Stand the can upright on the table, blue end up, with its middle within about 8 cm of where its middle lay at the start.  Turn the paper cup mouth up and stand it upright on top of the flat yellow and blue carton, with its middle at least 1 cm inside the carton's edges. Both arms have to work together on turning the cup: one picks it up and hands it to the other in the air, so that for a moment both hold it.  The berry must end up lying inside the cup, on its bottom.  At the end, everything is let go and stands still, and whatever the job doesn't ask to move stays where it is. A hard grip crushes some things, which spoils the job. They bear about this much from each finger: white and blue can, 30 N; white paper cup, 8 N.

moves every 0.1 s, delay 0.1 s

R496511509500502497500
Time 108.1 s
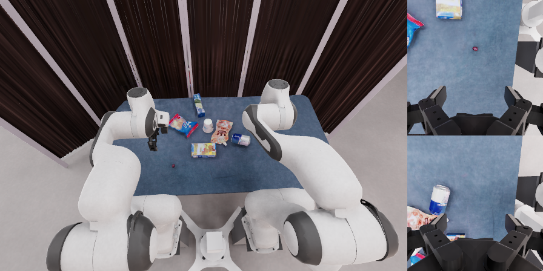C557 R563704379502600498506498400085e569618265 L437707373498600497507498400085e445619257

R491522518499504494500
R488531524499504492500
R489529525499504492500
R493521522500504493500
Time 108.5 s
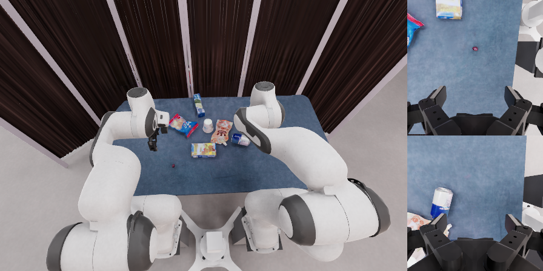C557 R559713385509600496501496400085e567615274 L437707373498600497507498400085e445619257

R492522521500504493500
R490525522500505493500
R491526522499505493500
R490525523499504493500
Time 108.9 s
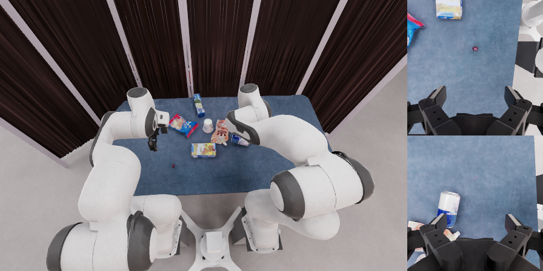C557 R555723393519598495494496400085e564612289 L437707373498600497507498400085e445619257

R491524524500504492500
R491524522500504493500
R490525522499504493500
R491525523499504493500
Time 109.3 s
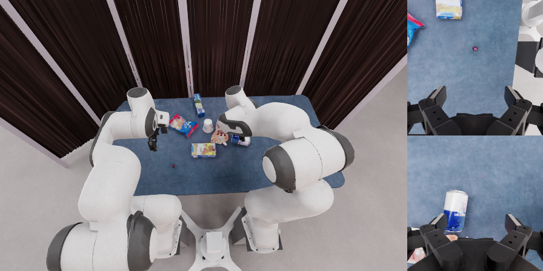C557 R551733402528596493487497401085e562613307 L437707373498600497507498400085e445619257

R491524523499504492500
R490524522499504493500
R491521520500504493500
R492519517500504494500
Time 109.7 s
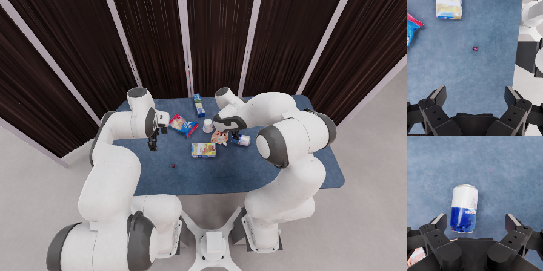C557 R547743410536593490481497402085e561617325 L437707373498600497507498400085e445619257

R494515513500503495500
R496511511500502497500
R497508510500501497500
R497508508499501497500
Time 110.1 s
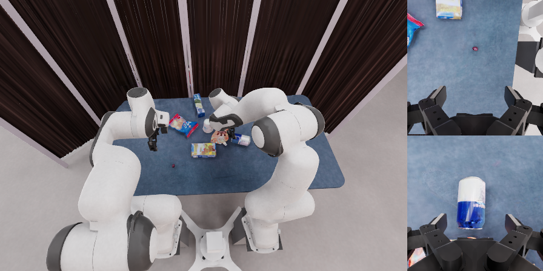C557 R544750416542590489477499403085e559622336 L437707373498600497507498400085e445619257

R497507507
R498506506500501498500
R499505505
R498505504500501498500
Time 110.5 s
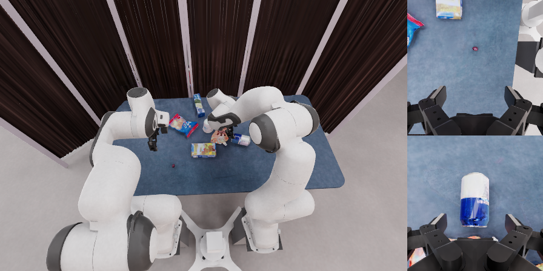C557 R543752418544589488476499403085e559625340 L437707373498600497507498400085e445619257

R497506505
R499504504
R500502503
hold
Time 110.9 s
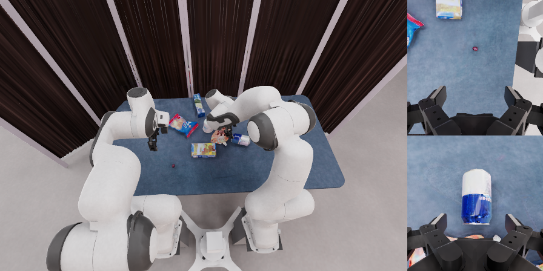C557 R542754419544589487475499403085e558626342 L437707373498600497507498400085e445619257

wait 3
R506510498500500498500
R512520495
R514528494
R512524497
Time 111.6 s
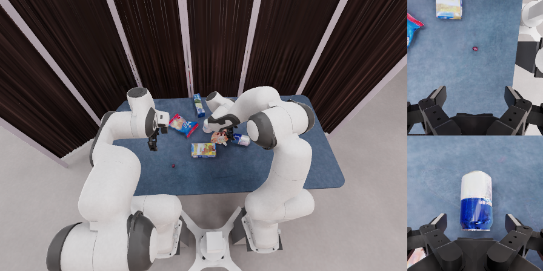C557 R546761417546588487475499403085e558628344 L437707373498600497507498400085e445619257

R510517499
R507513498
R506512498
R505510499
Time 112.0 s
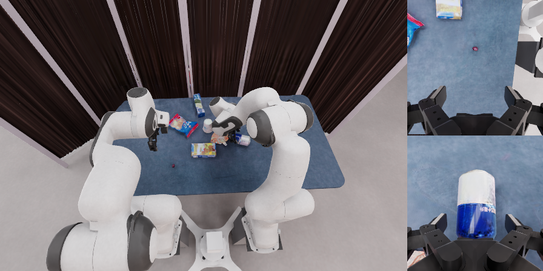C557 R549766417546588487475499403085e559629347 L437707373498600497507498400085e445619257

R504508500
R503508499
R503508498
R503508499
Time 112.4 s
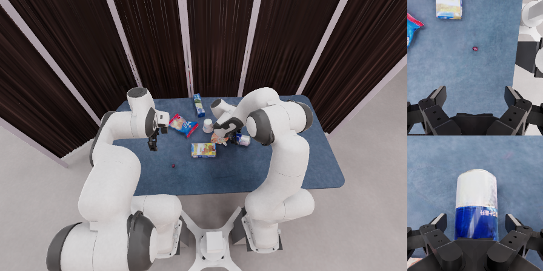C557 R551769416546588487475499403085e559630348 L437707373498600497507498400085e445619257

R504507499
R502504500
R501502500
hold
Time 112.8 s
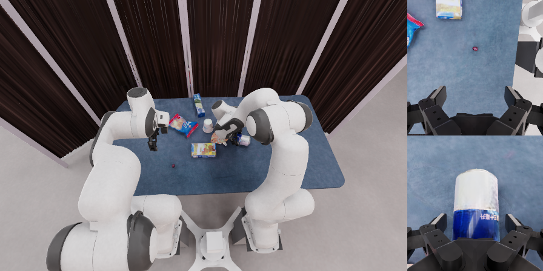C557 R552771416546588487475499403085e559631349 L437707373498600497507498400085e445619257

hold
hold
R500501500500501500476
R500501500500501500476
R499500500500500500479
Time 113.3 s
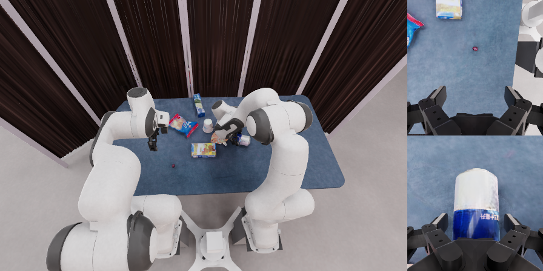C557 R552771416546588487474499403072e559631349 L437707373498600497507498400085e445619257

R499499500500500500489
hold
hold
hold
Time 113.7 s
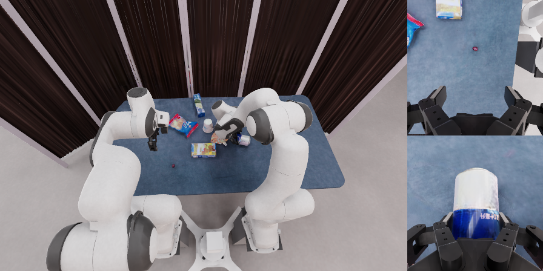C557 R552771416546588487475499403061e560630347 L437707373498600497507498400085e445619257

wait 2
R500486500500499503500
R500472500500498507500
R501472500501497514500
R501484498501497518500
R501495497501496520500
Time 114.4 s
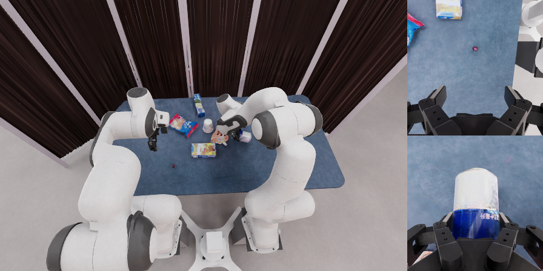C557 R552761417531594489478496402061e563624340 L437707373498600497507498400085e445619257

R500492498501496520500
R498487499502496520500
R498488498501496520500
R499493498501495520500
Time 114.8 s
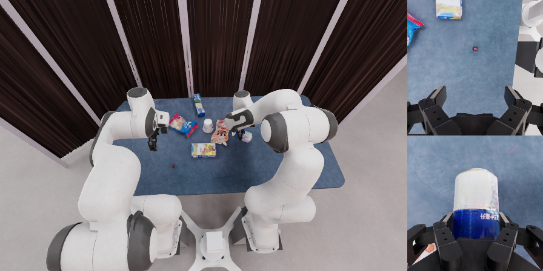C557 R552758416508599491485492401061e568621334 L437707373498600497507498400085e445619257

R500494499502495520500
R499497500502496520500
R499499499502496520500
R499500500501496520500
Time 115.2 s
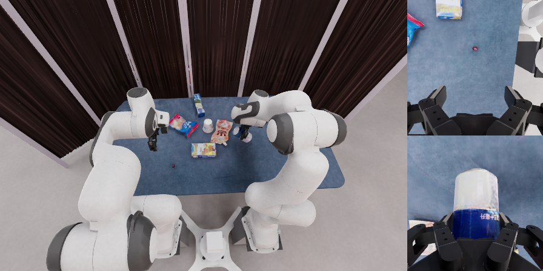C557 R552756416477597492495490401061e573620332 L437707373498600497507498400085e445619257

R499500501502496520500
R499500502502496520500
R499500501502496520500
R500500501501496520500
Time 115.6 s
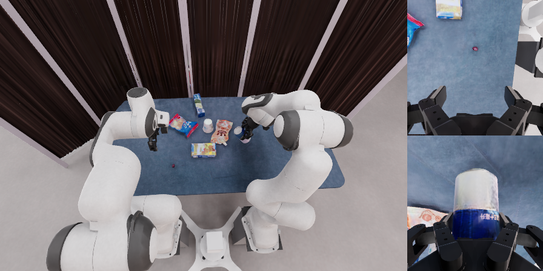C557 R552756415451587491504491400061e580622334 L437707373498600497507498400085e445619257

R500500502501496520500
R500500501502496520500
R500500501502496520500
R501499501502496519500
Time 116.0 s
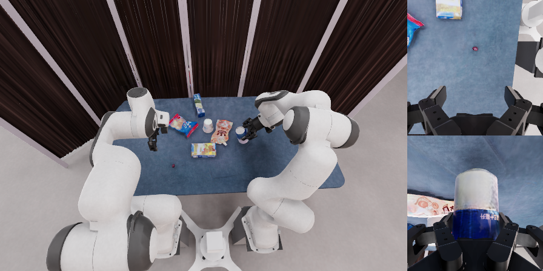C557 R552756415429569488512495401061e590628339 L437707373498600497507498400085e445619257

R502499502501496519500
R501500502501497517500
R501501501501497515500
R501501501501499508500
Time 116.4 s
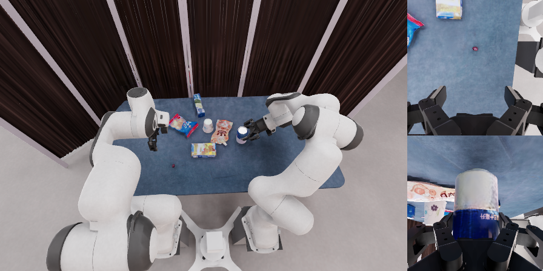C557 R553755415414549484518499402061e599634344 L437707373498600497507498400085e445619257

hold
hold
hold
hold
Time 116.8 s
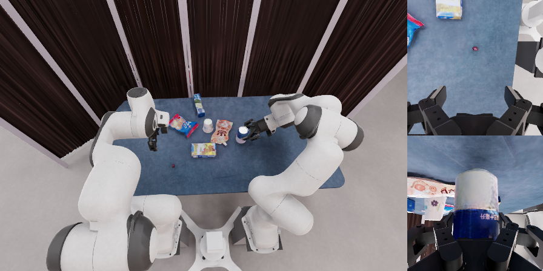C557 R553755415413547484518500402061e601637345 L437707373498600497507498400085e445619257

hold
hold
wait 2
R500505500
R500509500
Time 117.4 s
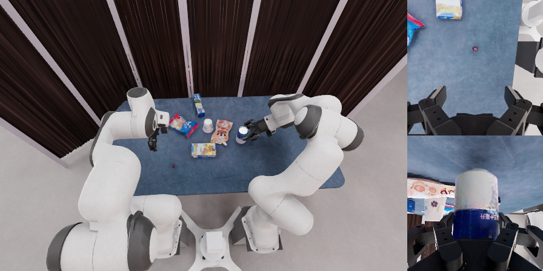C557 R553756415413547485517500402061e601637345 L437707373498600497507498400085e445619257

R500510500
R501508501
R501506502
R501508501
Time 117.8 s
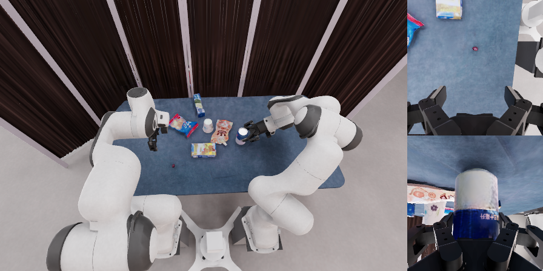C557 R553759416413547485517500401061e602639347 L437707373498600497507498400085e445619257

R500509500500499500500
R501505500
R501502500
hold
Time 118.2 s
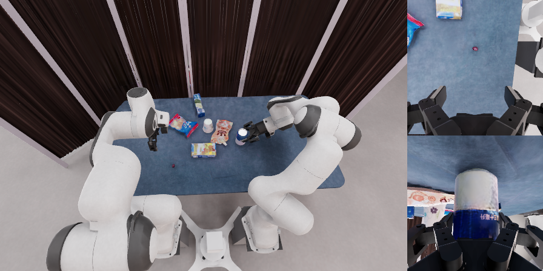C557 R553761416413547485517500402061e603640348 L437707373498600497507498400085e445619257

hold
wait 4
R501501500500499499524 L501507500500495500500
R501501500500499499524 L503515500500489500500
R512492502500500500521 L505523500500485500500
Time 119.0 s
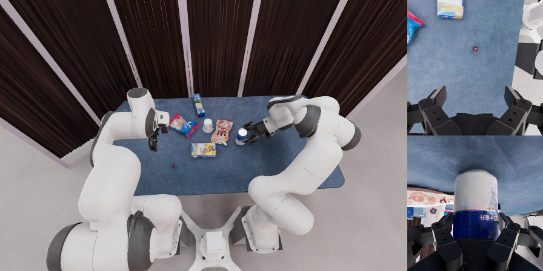C557 R553762415414548484518500402073e603640347 L438709372498600497514498401085e446619258

R524481504500500501512 L505526501501484500500
R522482503 L503516501501490500500
R516478503500500498500 L503513500500492500500
R510476505500500496500 L503514500500489500500
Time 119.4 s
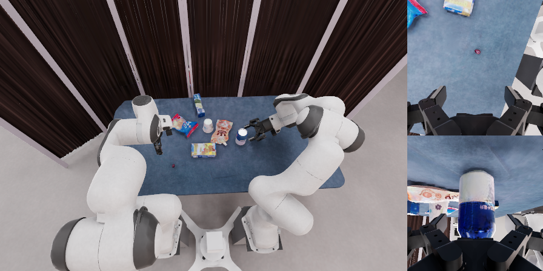C557 R561756417414548485518500402085e603637345 L439717372499600498532498405085e447618260

R514469507501499495500 L504518501500488500500
R500469508501499493500 L504520501501488500500
R483476508501500490500 L503517501500488500500
R472479509502500488500 L503517500500489500500
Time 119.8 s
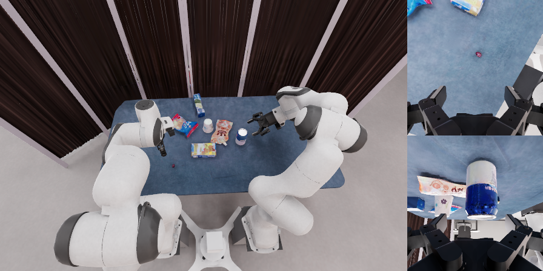C557 R562745421419557485518500402085e596631340 L441724372499600498548499412085e449617263

R469483510502500487500 L504519501500488500500
R472492511502501487500 L504520501501486500500
R476498509501500489500 L503518500501489500500
R473499509502500488500 L503518500501489500500
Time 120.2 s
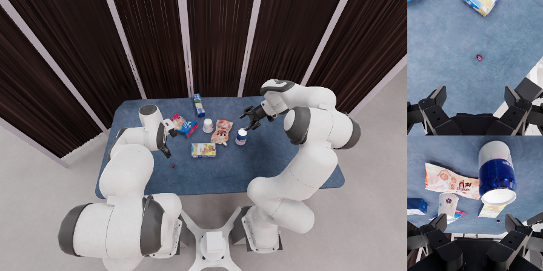C557 R551740425430570487518500402085e586625337 L442731372499600498561499421085e450616267

R473499511502500486500 L504519501500486500500
R476500509502500488500 L504517501500489500500
R472500508501500488500 L503518501500489500500
R476501510502501486500 L503518501501486500500
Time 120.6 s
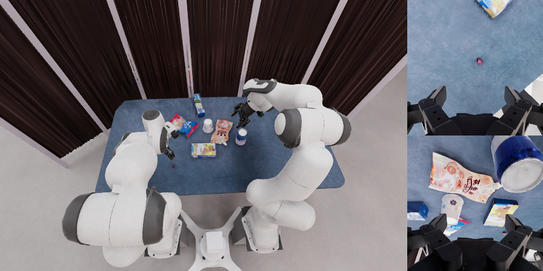C557 R538740430444582490518500402085e577623337 L444738372500600499576499435085e451614273

R477500509502500487500 L504518500500489500500
R471498510502500488500 L504518501500489500500
R476500512501500487500 L503518501500486500500
R479501511501500488500 L503517500501489500500
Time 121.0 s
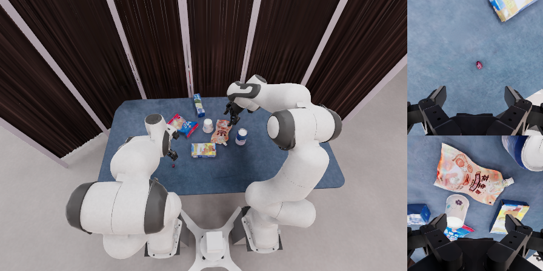C557 R528740434461592493518500402085e571623338 L445745372500600499587500450085e451613279

R472501511502500488500 L504519500501489500500
R476501512502500486500 L504519501501487500500
R477501512502500488500 L504517501500489500500
R475506511501500489500 L504517501500490500500
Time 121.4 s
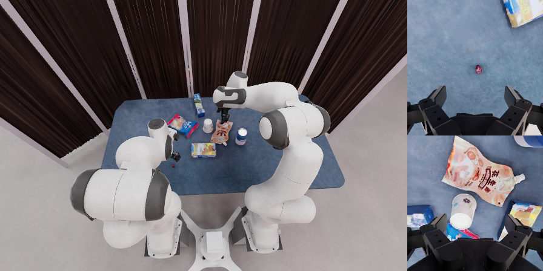C557 R514741438478597495519500402085e566625342 L447753372500600500594500465085e451612286

R483510511501501489500 L502514500500489500500
R482511511501501489500 L503515500500490500500
R483507507501500492500 L502512500500493500500
R492504505501500494500 L502508501501495500500
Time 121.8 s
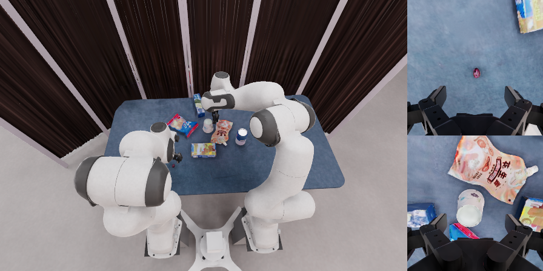C557 R507745441491600498518499402085e560630347 L448758372500600500598500478085e450612293

R495505505501500495500 L501506501500496500500
R493507504500500496500 L501507500500496500500
R493506503500500496500 L501506500500497500500
R496503503500500497500 L501505501500498500500
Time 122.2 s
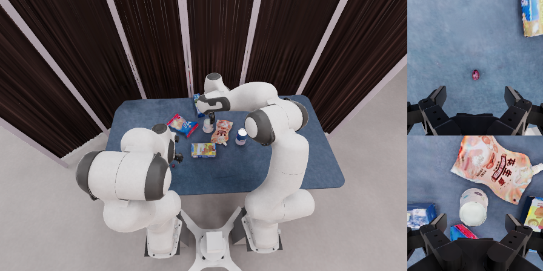C557 R504748442496600498519499402085e557632350 L449760372500600500599500483085e450612296

R496502503501501497500 L500504500500497500500
R495503502 L500504501
R495503503500500497500 L501504501500498500500
R497502503 L501504500
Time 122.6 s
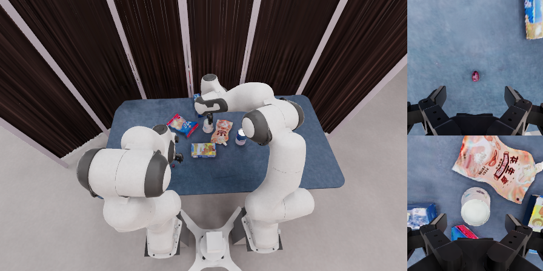C557 R502749443499600499518499402085e555633351 L449761372500600500599500486085e449612297

L500502500
R501498500
R502498499
R501497499
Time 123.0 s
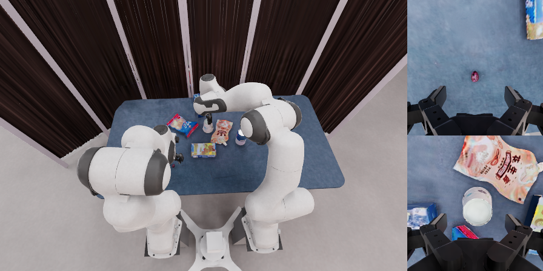C557 R501750443501600499518499402085e554635352 L449762372500600500599500487085e449612298

R501498499
hold
hold
hold
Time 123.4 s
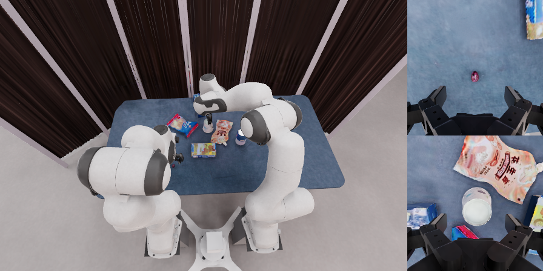C557 R502750443501600499518499402085e554634352 L449762372500600500599500487085e449612300

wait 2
R499511499501500501487 L500509501500503500460
R499521498501501501487 L499516502500506500460
R499520499500501501490 L499515502500504499460
R500516502 L499513502500502499470
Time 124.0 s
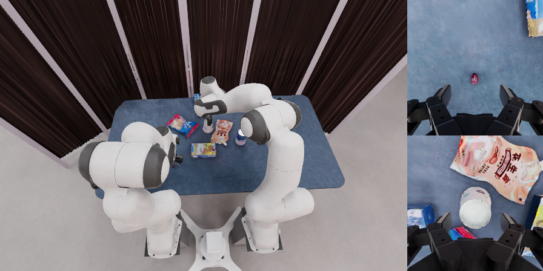C557 R502756442500600499517499401072e554636353 L449767373500600500598500482062e447613305

R500511503 L500511501501502500480
R500515501 L500515500501502500490
R500515502 L499513500
R500506502 L498509501
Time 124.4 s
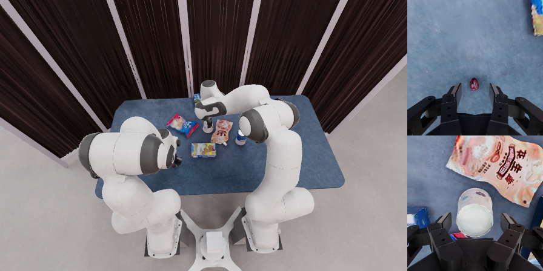C557 R502760442499600499517499402072e554638355 L449771373501600500598499480042e444614312

L499506501
L500507500
L500508500
L500508501
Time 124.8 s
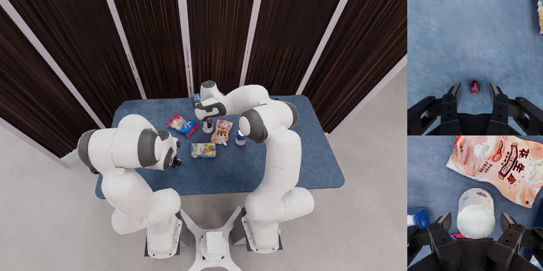C557 R501761443499600499517499402072e554638355 L449774373501600500598500480042e441616317

L500506501
L500502500
hold
hold
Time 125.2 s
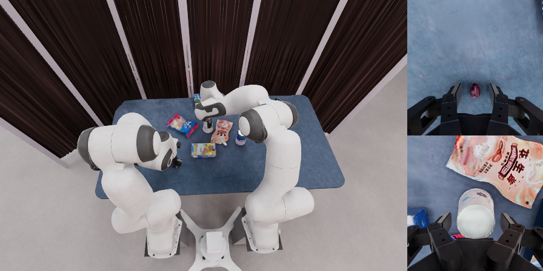C557 R502761443500600499517499402072e553638355 L449776373501600500598499480042e440617320

hold
L500499500500500501468
L499499500500500501468
L499500499500500500471
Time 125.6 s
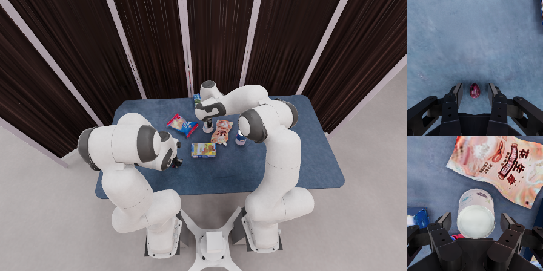C557 R502761443500600499517499402072e553638355 L449776373500600500598500480034e440617320

L499500500500500500482
L500500500500500500491
hold
hold
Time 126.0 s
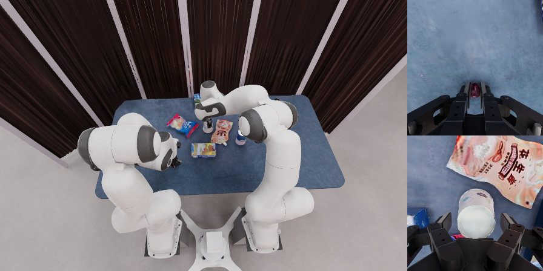C557 R502761443500600499517499402072e553638355 L449776373500600501598500480014e440617320

hold
R500500500500500500485
R500501500500500500485
R500502500500500500488
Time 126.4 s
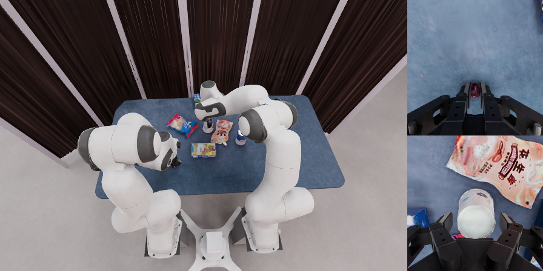C557 R502761443500600499517499402059e553639356 L449776373500600501598500480014e440617320

R500503500
R500503500
R500503501
R500503501
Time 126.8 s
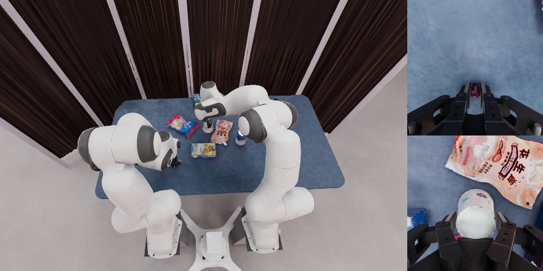C557 R502762443500600499517499402057e553639356 L449776373500600501598500480014e440617320

R500503501
R499503500
R499503500
R499504500
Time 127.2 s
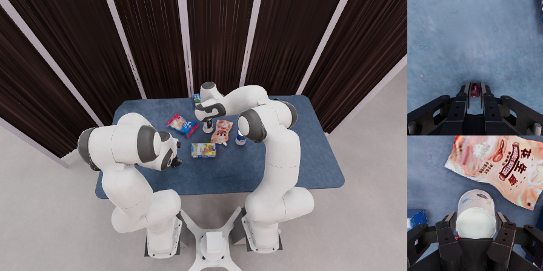C557 R502763443500600499517499402057e553639356 L449776373500600500598500480014e440617320

R499505500
R500500500
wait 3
R500485499500500502500
R499470498500500503500
R500472496499500503500
R498480490498500509500
R495487487498500517500
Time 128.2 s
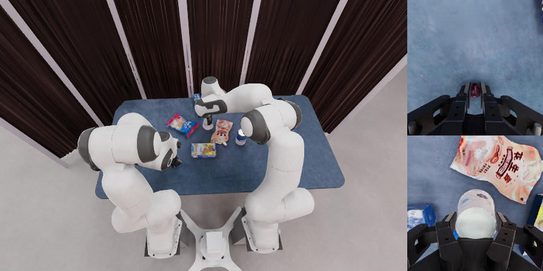C557 R501753442494600498517499401057e557634351 L449776373500600500598500480014e440617320

R498480485499501521500
R499476484499501519500
R492480483498500519500
R492483485498500520500
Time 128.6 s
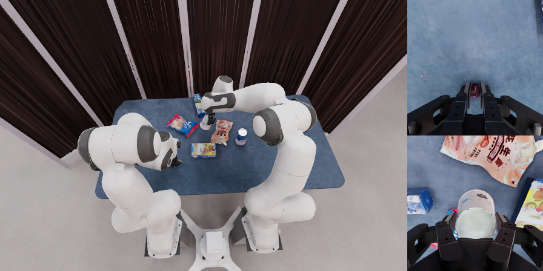C557 R499745436467594496515501401057e565629347 L449776373500600500598500480014e441616318

R496482487499501519500 L500485501500501499490
R498481487499501518500 L501470502501501498490
R496487489500500512500 L500469500
R495488490499500512500 L504470502502504494490
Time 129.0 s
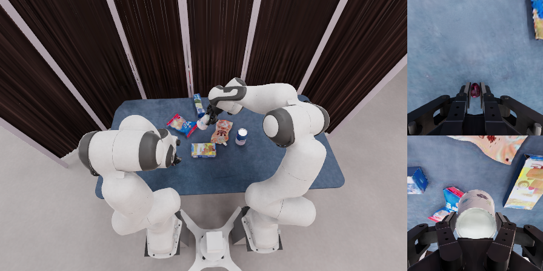C557 R499739432445584494514502401057e571626343 L449768374501600502598499479014e444614310

R495486489499501513500 L507472508504507489490
R497486489499500513500 L505473511504506488490
R500485489500500513500 L506471508505507489490
R495483488499500516500 L508471509505508487490
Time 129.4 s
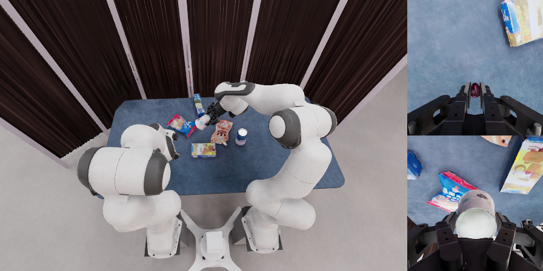C557 R498734428432573493513503401057e575625340 L451757378516599506594487469014e449612296

R497486491499501512500 L506476509505505489490
R499487491499501512500 L506475509504506489490
R495484489500500514500 L507473510505508488490
R496486489500500513500 L506475510505506489490
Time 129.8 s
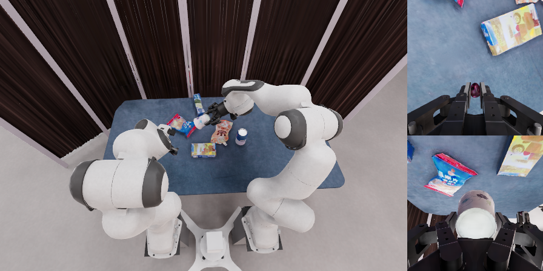C557 R496728425418557492512503401057e579624338 L455746382533594511587474459014e448612289

R500488491499501512500 L505474509505505490490
R495483489499501515500 L509475508505507489490
R496486491500500512500 L507475510505506489490
R500489491500501512500 L504473510505506489490
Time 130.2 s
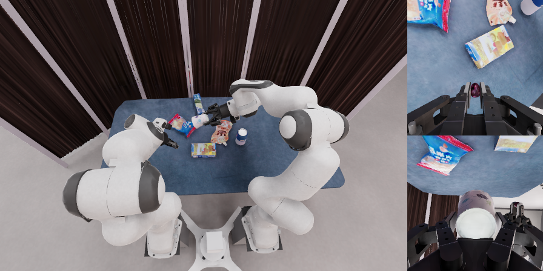C557 R496723421410542492510503401057e582624337 L457735387548587514579465449014e446612285

R496484490499501515500 L507473509505507488490
R497487490499501513500 L506475509505505490490
R500488491499500512500 L506475510505506490490
R495483491500500514500 L509474509505508488490
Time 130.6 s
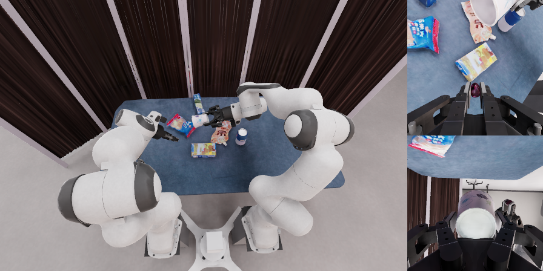C557 R495718417404525492509503400057e586625337 L459726390560578515568458440014e444612285

R496486492500501512500 L506475510504506489490
R499489491499501512500 L504475511505505490490
R497483490499501515500 L508474510506507488490
R497486492500501513500 L506475510505506490490
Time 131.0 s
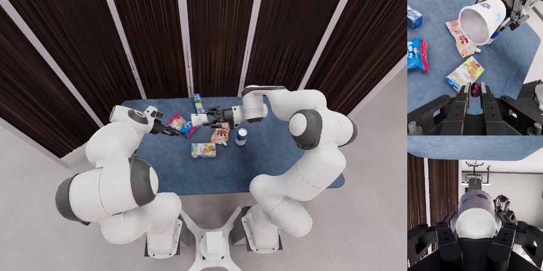C557 R494712414401509493508502400057e590626337 L461716394572568514557453432014e442612287

R500489491500501512500 L504476512504506490490
R497483490499500514500 L508473511505507488490
R497486492499501512500 L506475510504506489490
R499490493499501510500 L503479510504505492490
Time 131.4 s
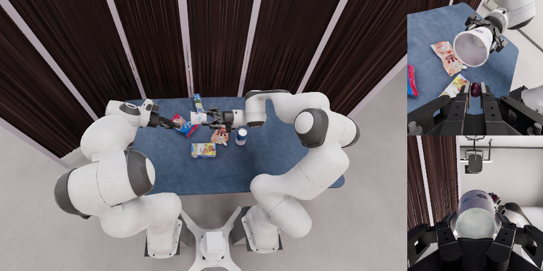C557 R493707411401490493506502400057e595629339 L464705398583555511542450424014e440612291

R498487493500501510500 L507481507505505491490
R498487493500501511500 L506478508504505491490
R500492494499501508500 L503484507503504493490
R500492495500500507500 L503487506503503495490
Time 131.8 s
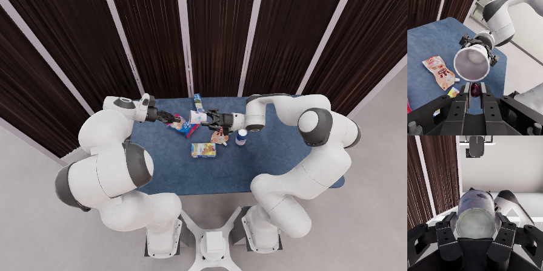C557 R493703407403475495505501400057e599632341 L465697401590544506530450419014e439612296

R499493497500501505500 L504489505503502495490
R499494497500501504500 L503490504502502496490
R499495497500501504500 L502492504502502496490
R500495497500500504500 L501493504502502497490
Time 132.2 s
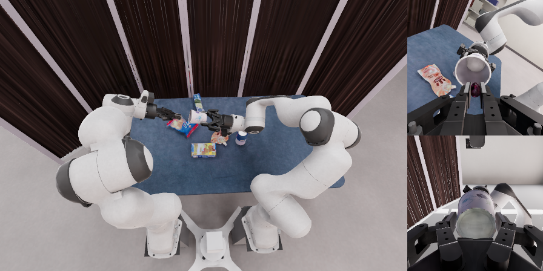C557 R492701406405469495505501400057e601634342 L466693403592539505525451416014e438612299

R500495498500500504500 L502492503502501497490
R500495497500500504500 L502492503502501497490
R500496498 L502494502501501497490
L501497502
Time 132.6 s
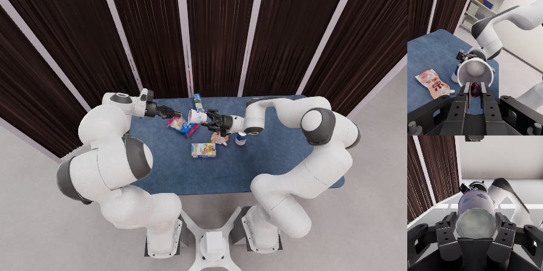C557 R492700405406465495505501400057e602635342 L467691404593536504522452415014e438612300

hold
hold
hold
hold
hold
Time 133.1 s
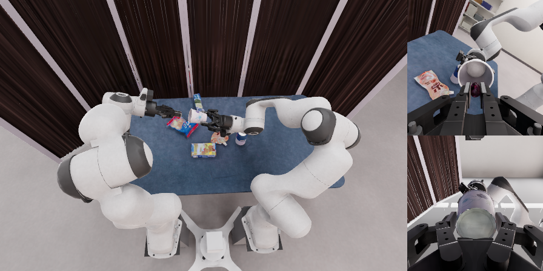C557 R492699405407465495505501400057e602635342 L467690404594535503521451415014e438612301

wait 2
L509503499
L517507499
L522510500
L518508501501499500490
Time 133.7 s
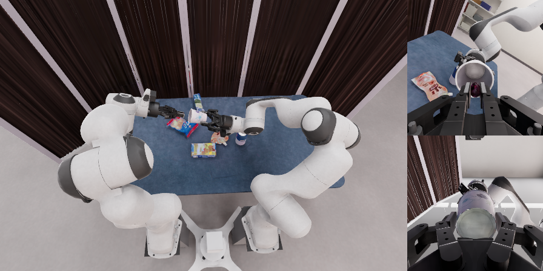C557 R492699405407465495505501400057e602635342 L473692404594535503521451415014e438612301

L513505501
L510504500
L510504500
L508503501
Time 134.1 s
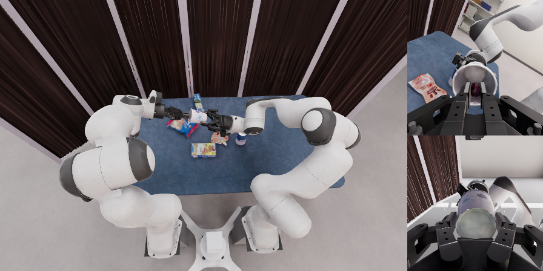C557 R492699405407465495505501400057e602635342 L478694404594534504521452415014e439612301

L507503501
L506503501
L507503500
L507503501
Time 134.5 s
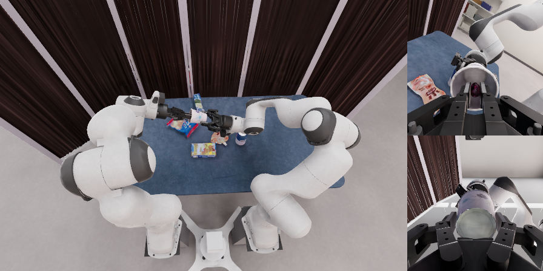C557 R492699405407465495505501400057e602635342 L480695404594534504521452415014e439612301

L504502501
hold
hold
hold
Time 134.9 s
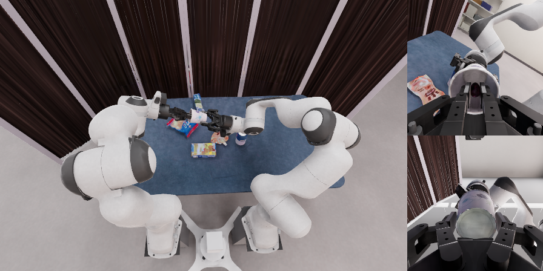C557 R492699405407465495505501400057e602635342 L481695404594535504521452415014e440612301

L499501500500499500514
L499500500500499500506
L500500500500500500506
hold
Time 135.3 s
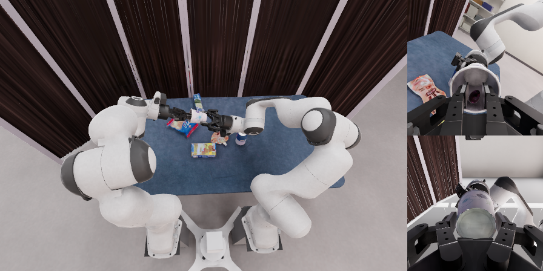C557 R492699405407465495505501400057e602635342 L481696404594534505522452415020e440612301

hold
hold
hold
hold
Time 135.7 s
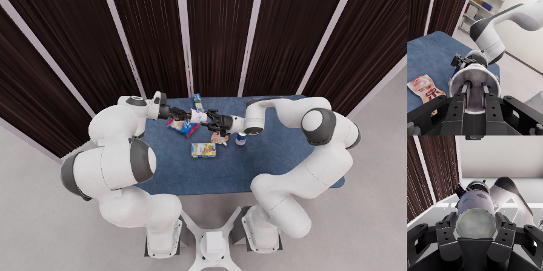C557 R492699405407465495505501400057e602635342 L481696404594535505522452415020e440612301

hold
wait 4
L494498500
L490496500
L488495500
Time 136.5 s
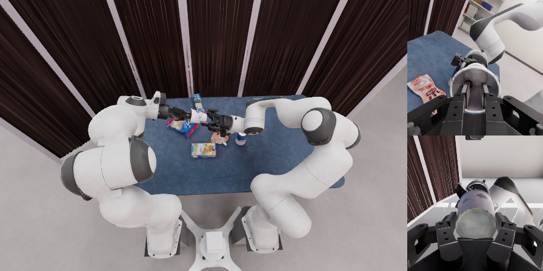C557 R492699405407465495505501400057e602635342 L479695405594535505522452415020e439612301

L494497500
L497498500
L496498500
L493497500
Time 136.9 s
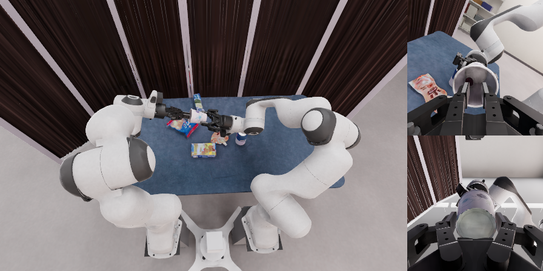C557 R492699405407465495505501400057e602635342 L477694405594535504522452415020e439612301

L493497500
L494497500
L497498500
hold
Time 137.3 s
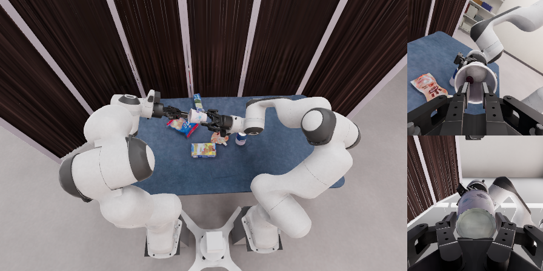C557 R492699405407465495505501400057e602635342 L474693405594535504522452415020e439612301

hold
hold
L500501500500500500540
L500501500500500500540
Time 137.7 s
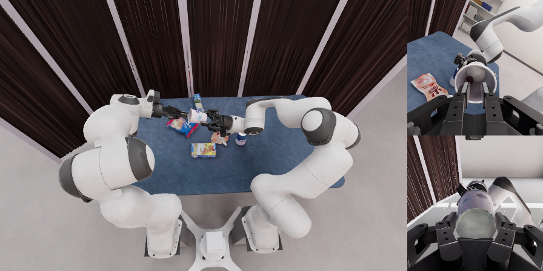C557 R492699405407465495505501400057e602635342 L474693405594535504522452415023e439612301

L501501500500500500540
L501500500500500500540
L502500500500500500540
L502501500500500500535
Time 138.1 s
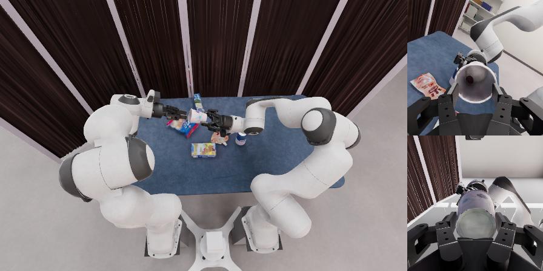C557 R492699405407465495505501400057e602635342 L475693404594535504522452415060e439612301

L508503501500500500525
L513505501500500501516
L518506502500500501507
L517506502
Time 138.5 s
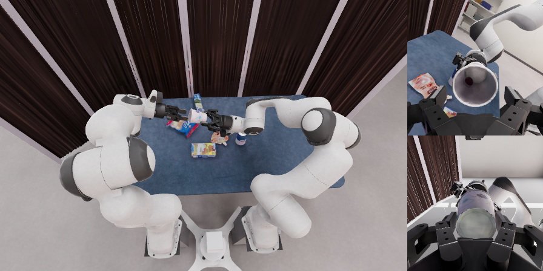C557 R492699405407465495505501400057e602635342 L479694405593535503521452415085e439612301

L514505501
L509504501
L508503501
L507503501
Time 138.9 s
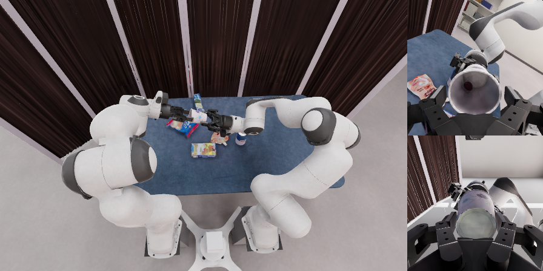C557 R492699405407465495505501400057e602635342 L483696405593535503521452415085e440612301

L508504501
L508503501
L507503501
L507502501
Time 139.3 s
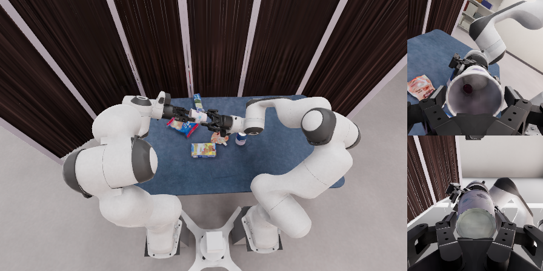C557 R492699405407465495505501400057e602635342 L486697405593535503521452415085e440612302

L504502501
L501501501
hold
hold
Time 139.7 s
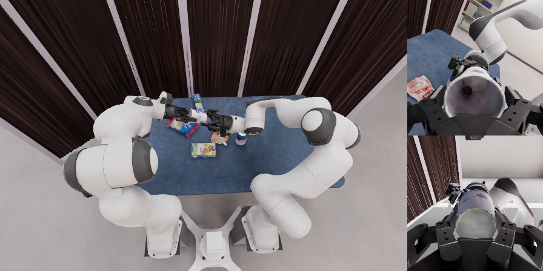C557 R492699405407465495505501400057e602635342 L487697405593535504522452415085e441612302

L500500501501499500483
L500500501501499500483
L501500500500500500486
hold
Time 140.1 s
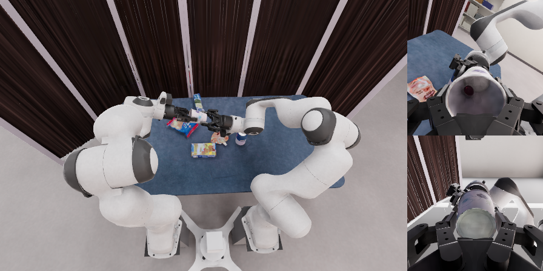C557 R492699405407465495505501400057e602635342 L487698405593535504522452415068e441612302

hold
hold
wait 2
R500501500500500500515
R500501500500500500515
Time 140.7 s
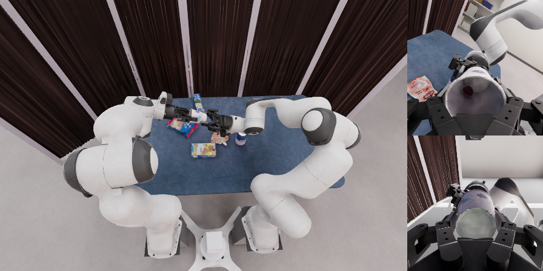C557 R492699405407465495505501400060e602635342 L487698405593535504522452415068e441612302

R500501500500500500512
hold
hold
hold
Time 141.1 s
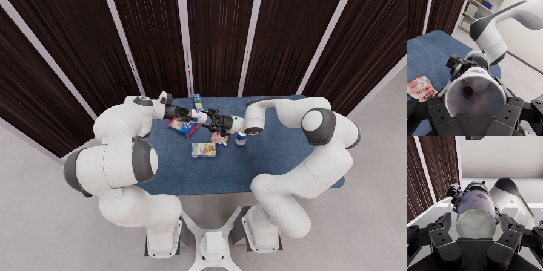C557 R492699405407465496504501400072e603636342 L487697405593535504522452415068e441612302

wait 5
R513504500
R525509500
R537506500 L498506499500500504500
R539500500 L495512498500500509500
R529497499 L495512498500499510500
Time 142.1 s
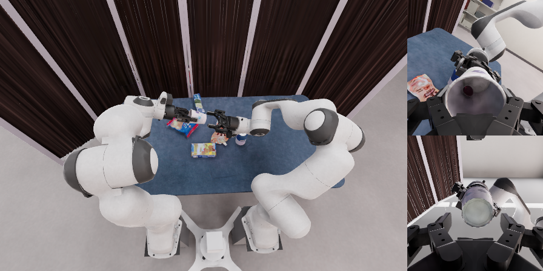C557 R505702406407464496504501400072e606636340 L486700405591541504524453415068e441612301

R527493499 L500515497500500511500
R529489499 L504522497500500513500
R530489499 L506522498500500513500
R532489499 L506521498500499513500
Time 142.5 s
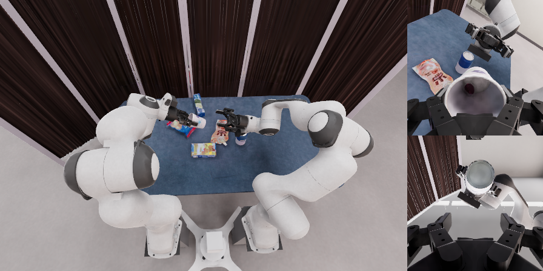C557 R517699407407465496504501400072e607633335 L487708404583556503532458415068e442612299

R530489498 L504522497500499514500
R528489499 L504521498500500513500
R528489500 L507524497500500514500
R527490499 L505528498500500518500
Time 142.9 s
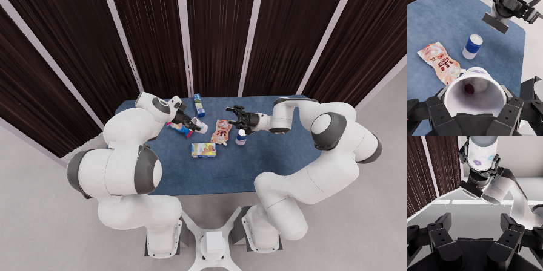C557 R528695407407465496504501400072e607631331 L488716402571571503540464416068e444612298

R518493499 L507533496499500520500
R507497499 L508533497499500520500
R496500498 L505532499500499520500
R497500499 L505532498500499520500
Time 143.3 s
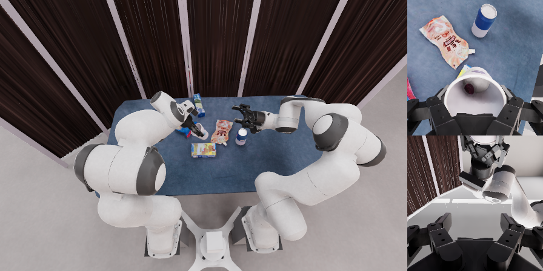C557 R533693407407465495505501400072e608630329 L491730401547588502549476416068e447612301

L508532497500500520500
L506530498500500519500
L503519500500500511500
L503515500500500509500
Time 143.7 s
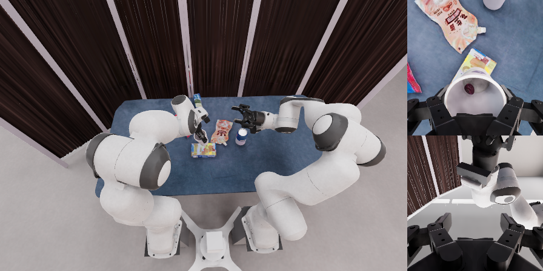C557 R533693407407465495505501400072e608630329 L494742399524597501553487416068e450614307

L501514500500500510500
L505518500500500511500
L506514501500500508500
L502510501500499506500
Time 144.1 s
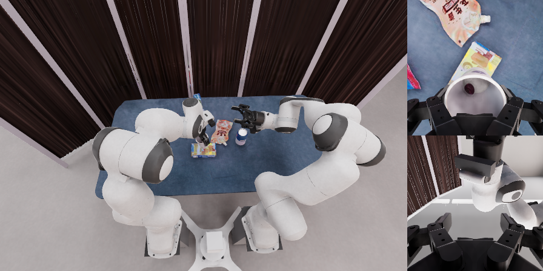C557 R533693407407465495505501400072e607630329 L494747398513599500554493416068e451615311

L501508500501500505500
L503508500500500505500
L503508501500500505500
L503508501500500505500
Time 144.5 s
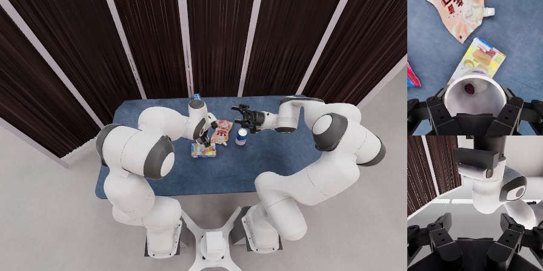C557 R533693407407465495505501400072e607630329 L494750398504600500555498416068e452616315

L503508500500500504500
L502505500
L501502501
hold
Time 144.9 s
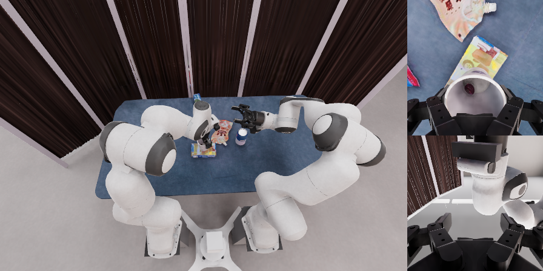C557 R533693407407465495505501400072e607630329 L495752398501600500555499416068e452616317

hold
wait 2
L501506501
L501510501
L501512502
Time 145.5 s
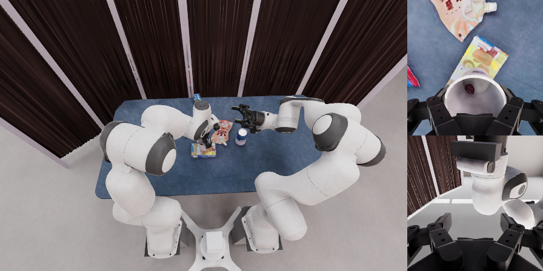C557 R533693407407465495505501400072e607630329 L495754398500600499555499416068e452617318

L501510502
L501507501
L501508501
L501508501501500501500
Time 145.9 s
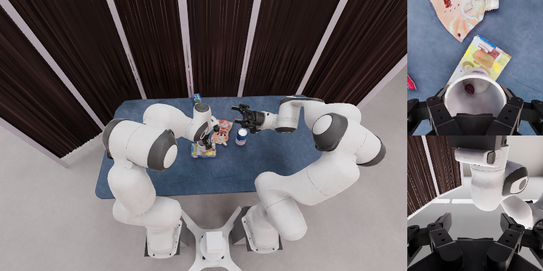C557 R533693407407465495505501400072e607630329 L495757398501600499555499416068e453618321

L500508501
L501504501
hold
hold
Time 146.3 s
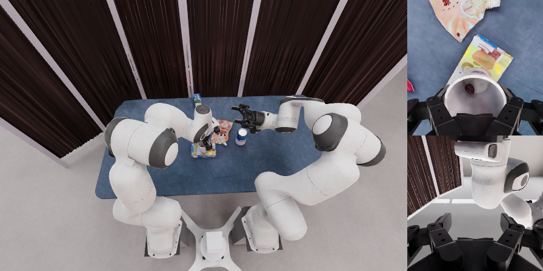C557 R533693407407465495505501400072e607630329 L495759398500600500554500416068e453619323

hold
hold
L500500500500500500518
L500500500500500500518
L500500500500500500514
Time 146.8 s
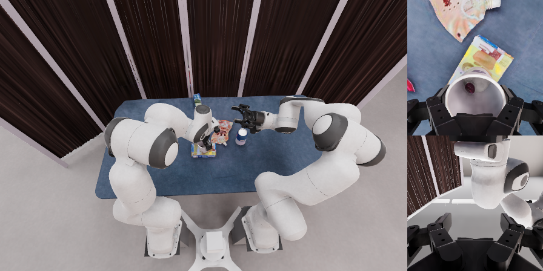C557 R533693407407465495505501400072e607630329 L495759398500600500554500416075e453619323

L500500500500500500505
hold
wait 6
L500490500
L500480500
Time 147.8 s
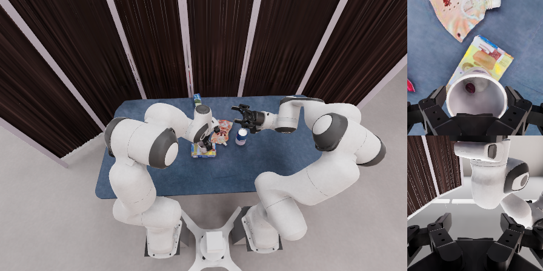C557 R533693407407465495505501400072e607630329 L495759398500600500555500416085e453618321

L500467499
L500463498
L500468498
L500474498
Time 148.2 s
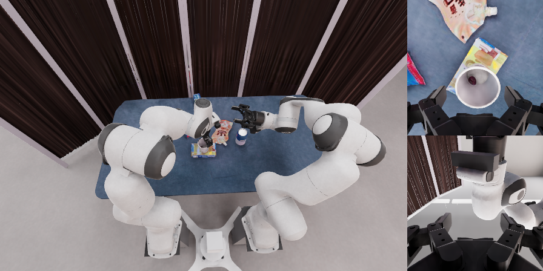C557 R533693407407465495505501400072e607630329 L495745399499600501555501416085e452615313

L500487498
L500495498
hold
hold
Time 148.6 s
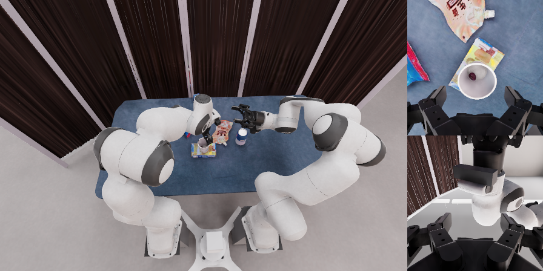C557 R533693407407465495505501400072e607630329 L495742398499600500555501416085e452614310

hold
hold
hold
hold
hold
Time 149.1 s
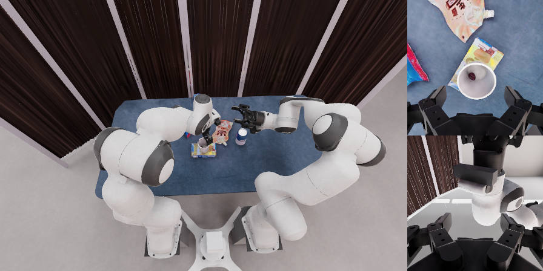C557 R533693407407465495505501400072e607630329 L495742398500600500554500416085e452614310

hold
hold
hold
hold
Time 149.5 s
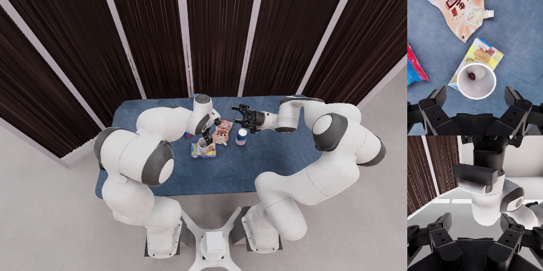C557 R533693407407465495505501400072e607630329 L495742398500600500554500416085e452614310

hold
hold
hold
hold
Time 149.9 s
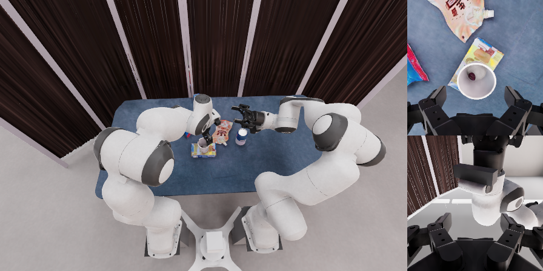C557 R533693407407465495505501400072e607630329 L495742398500600500554500416085e452614310

done
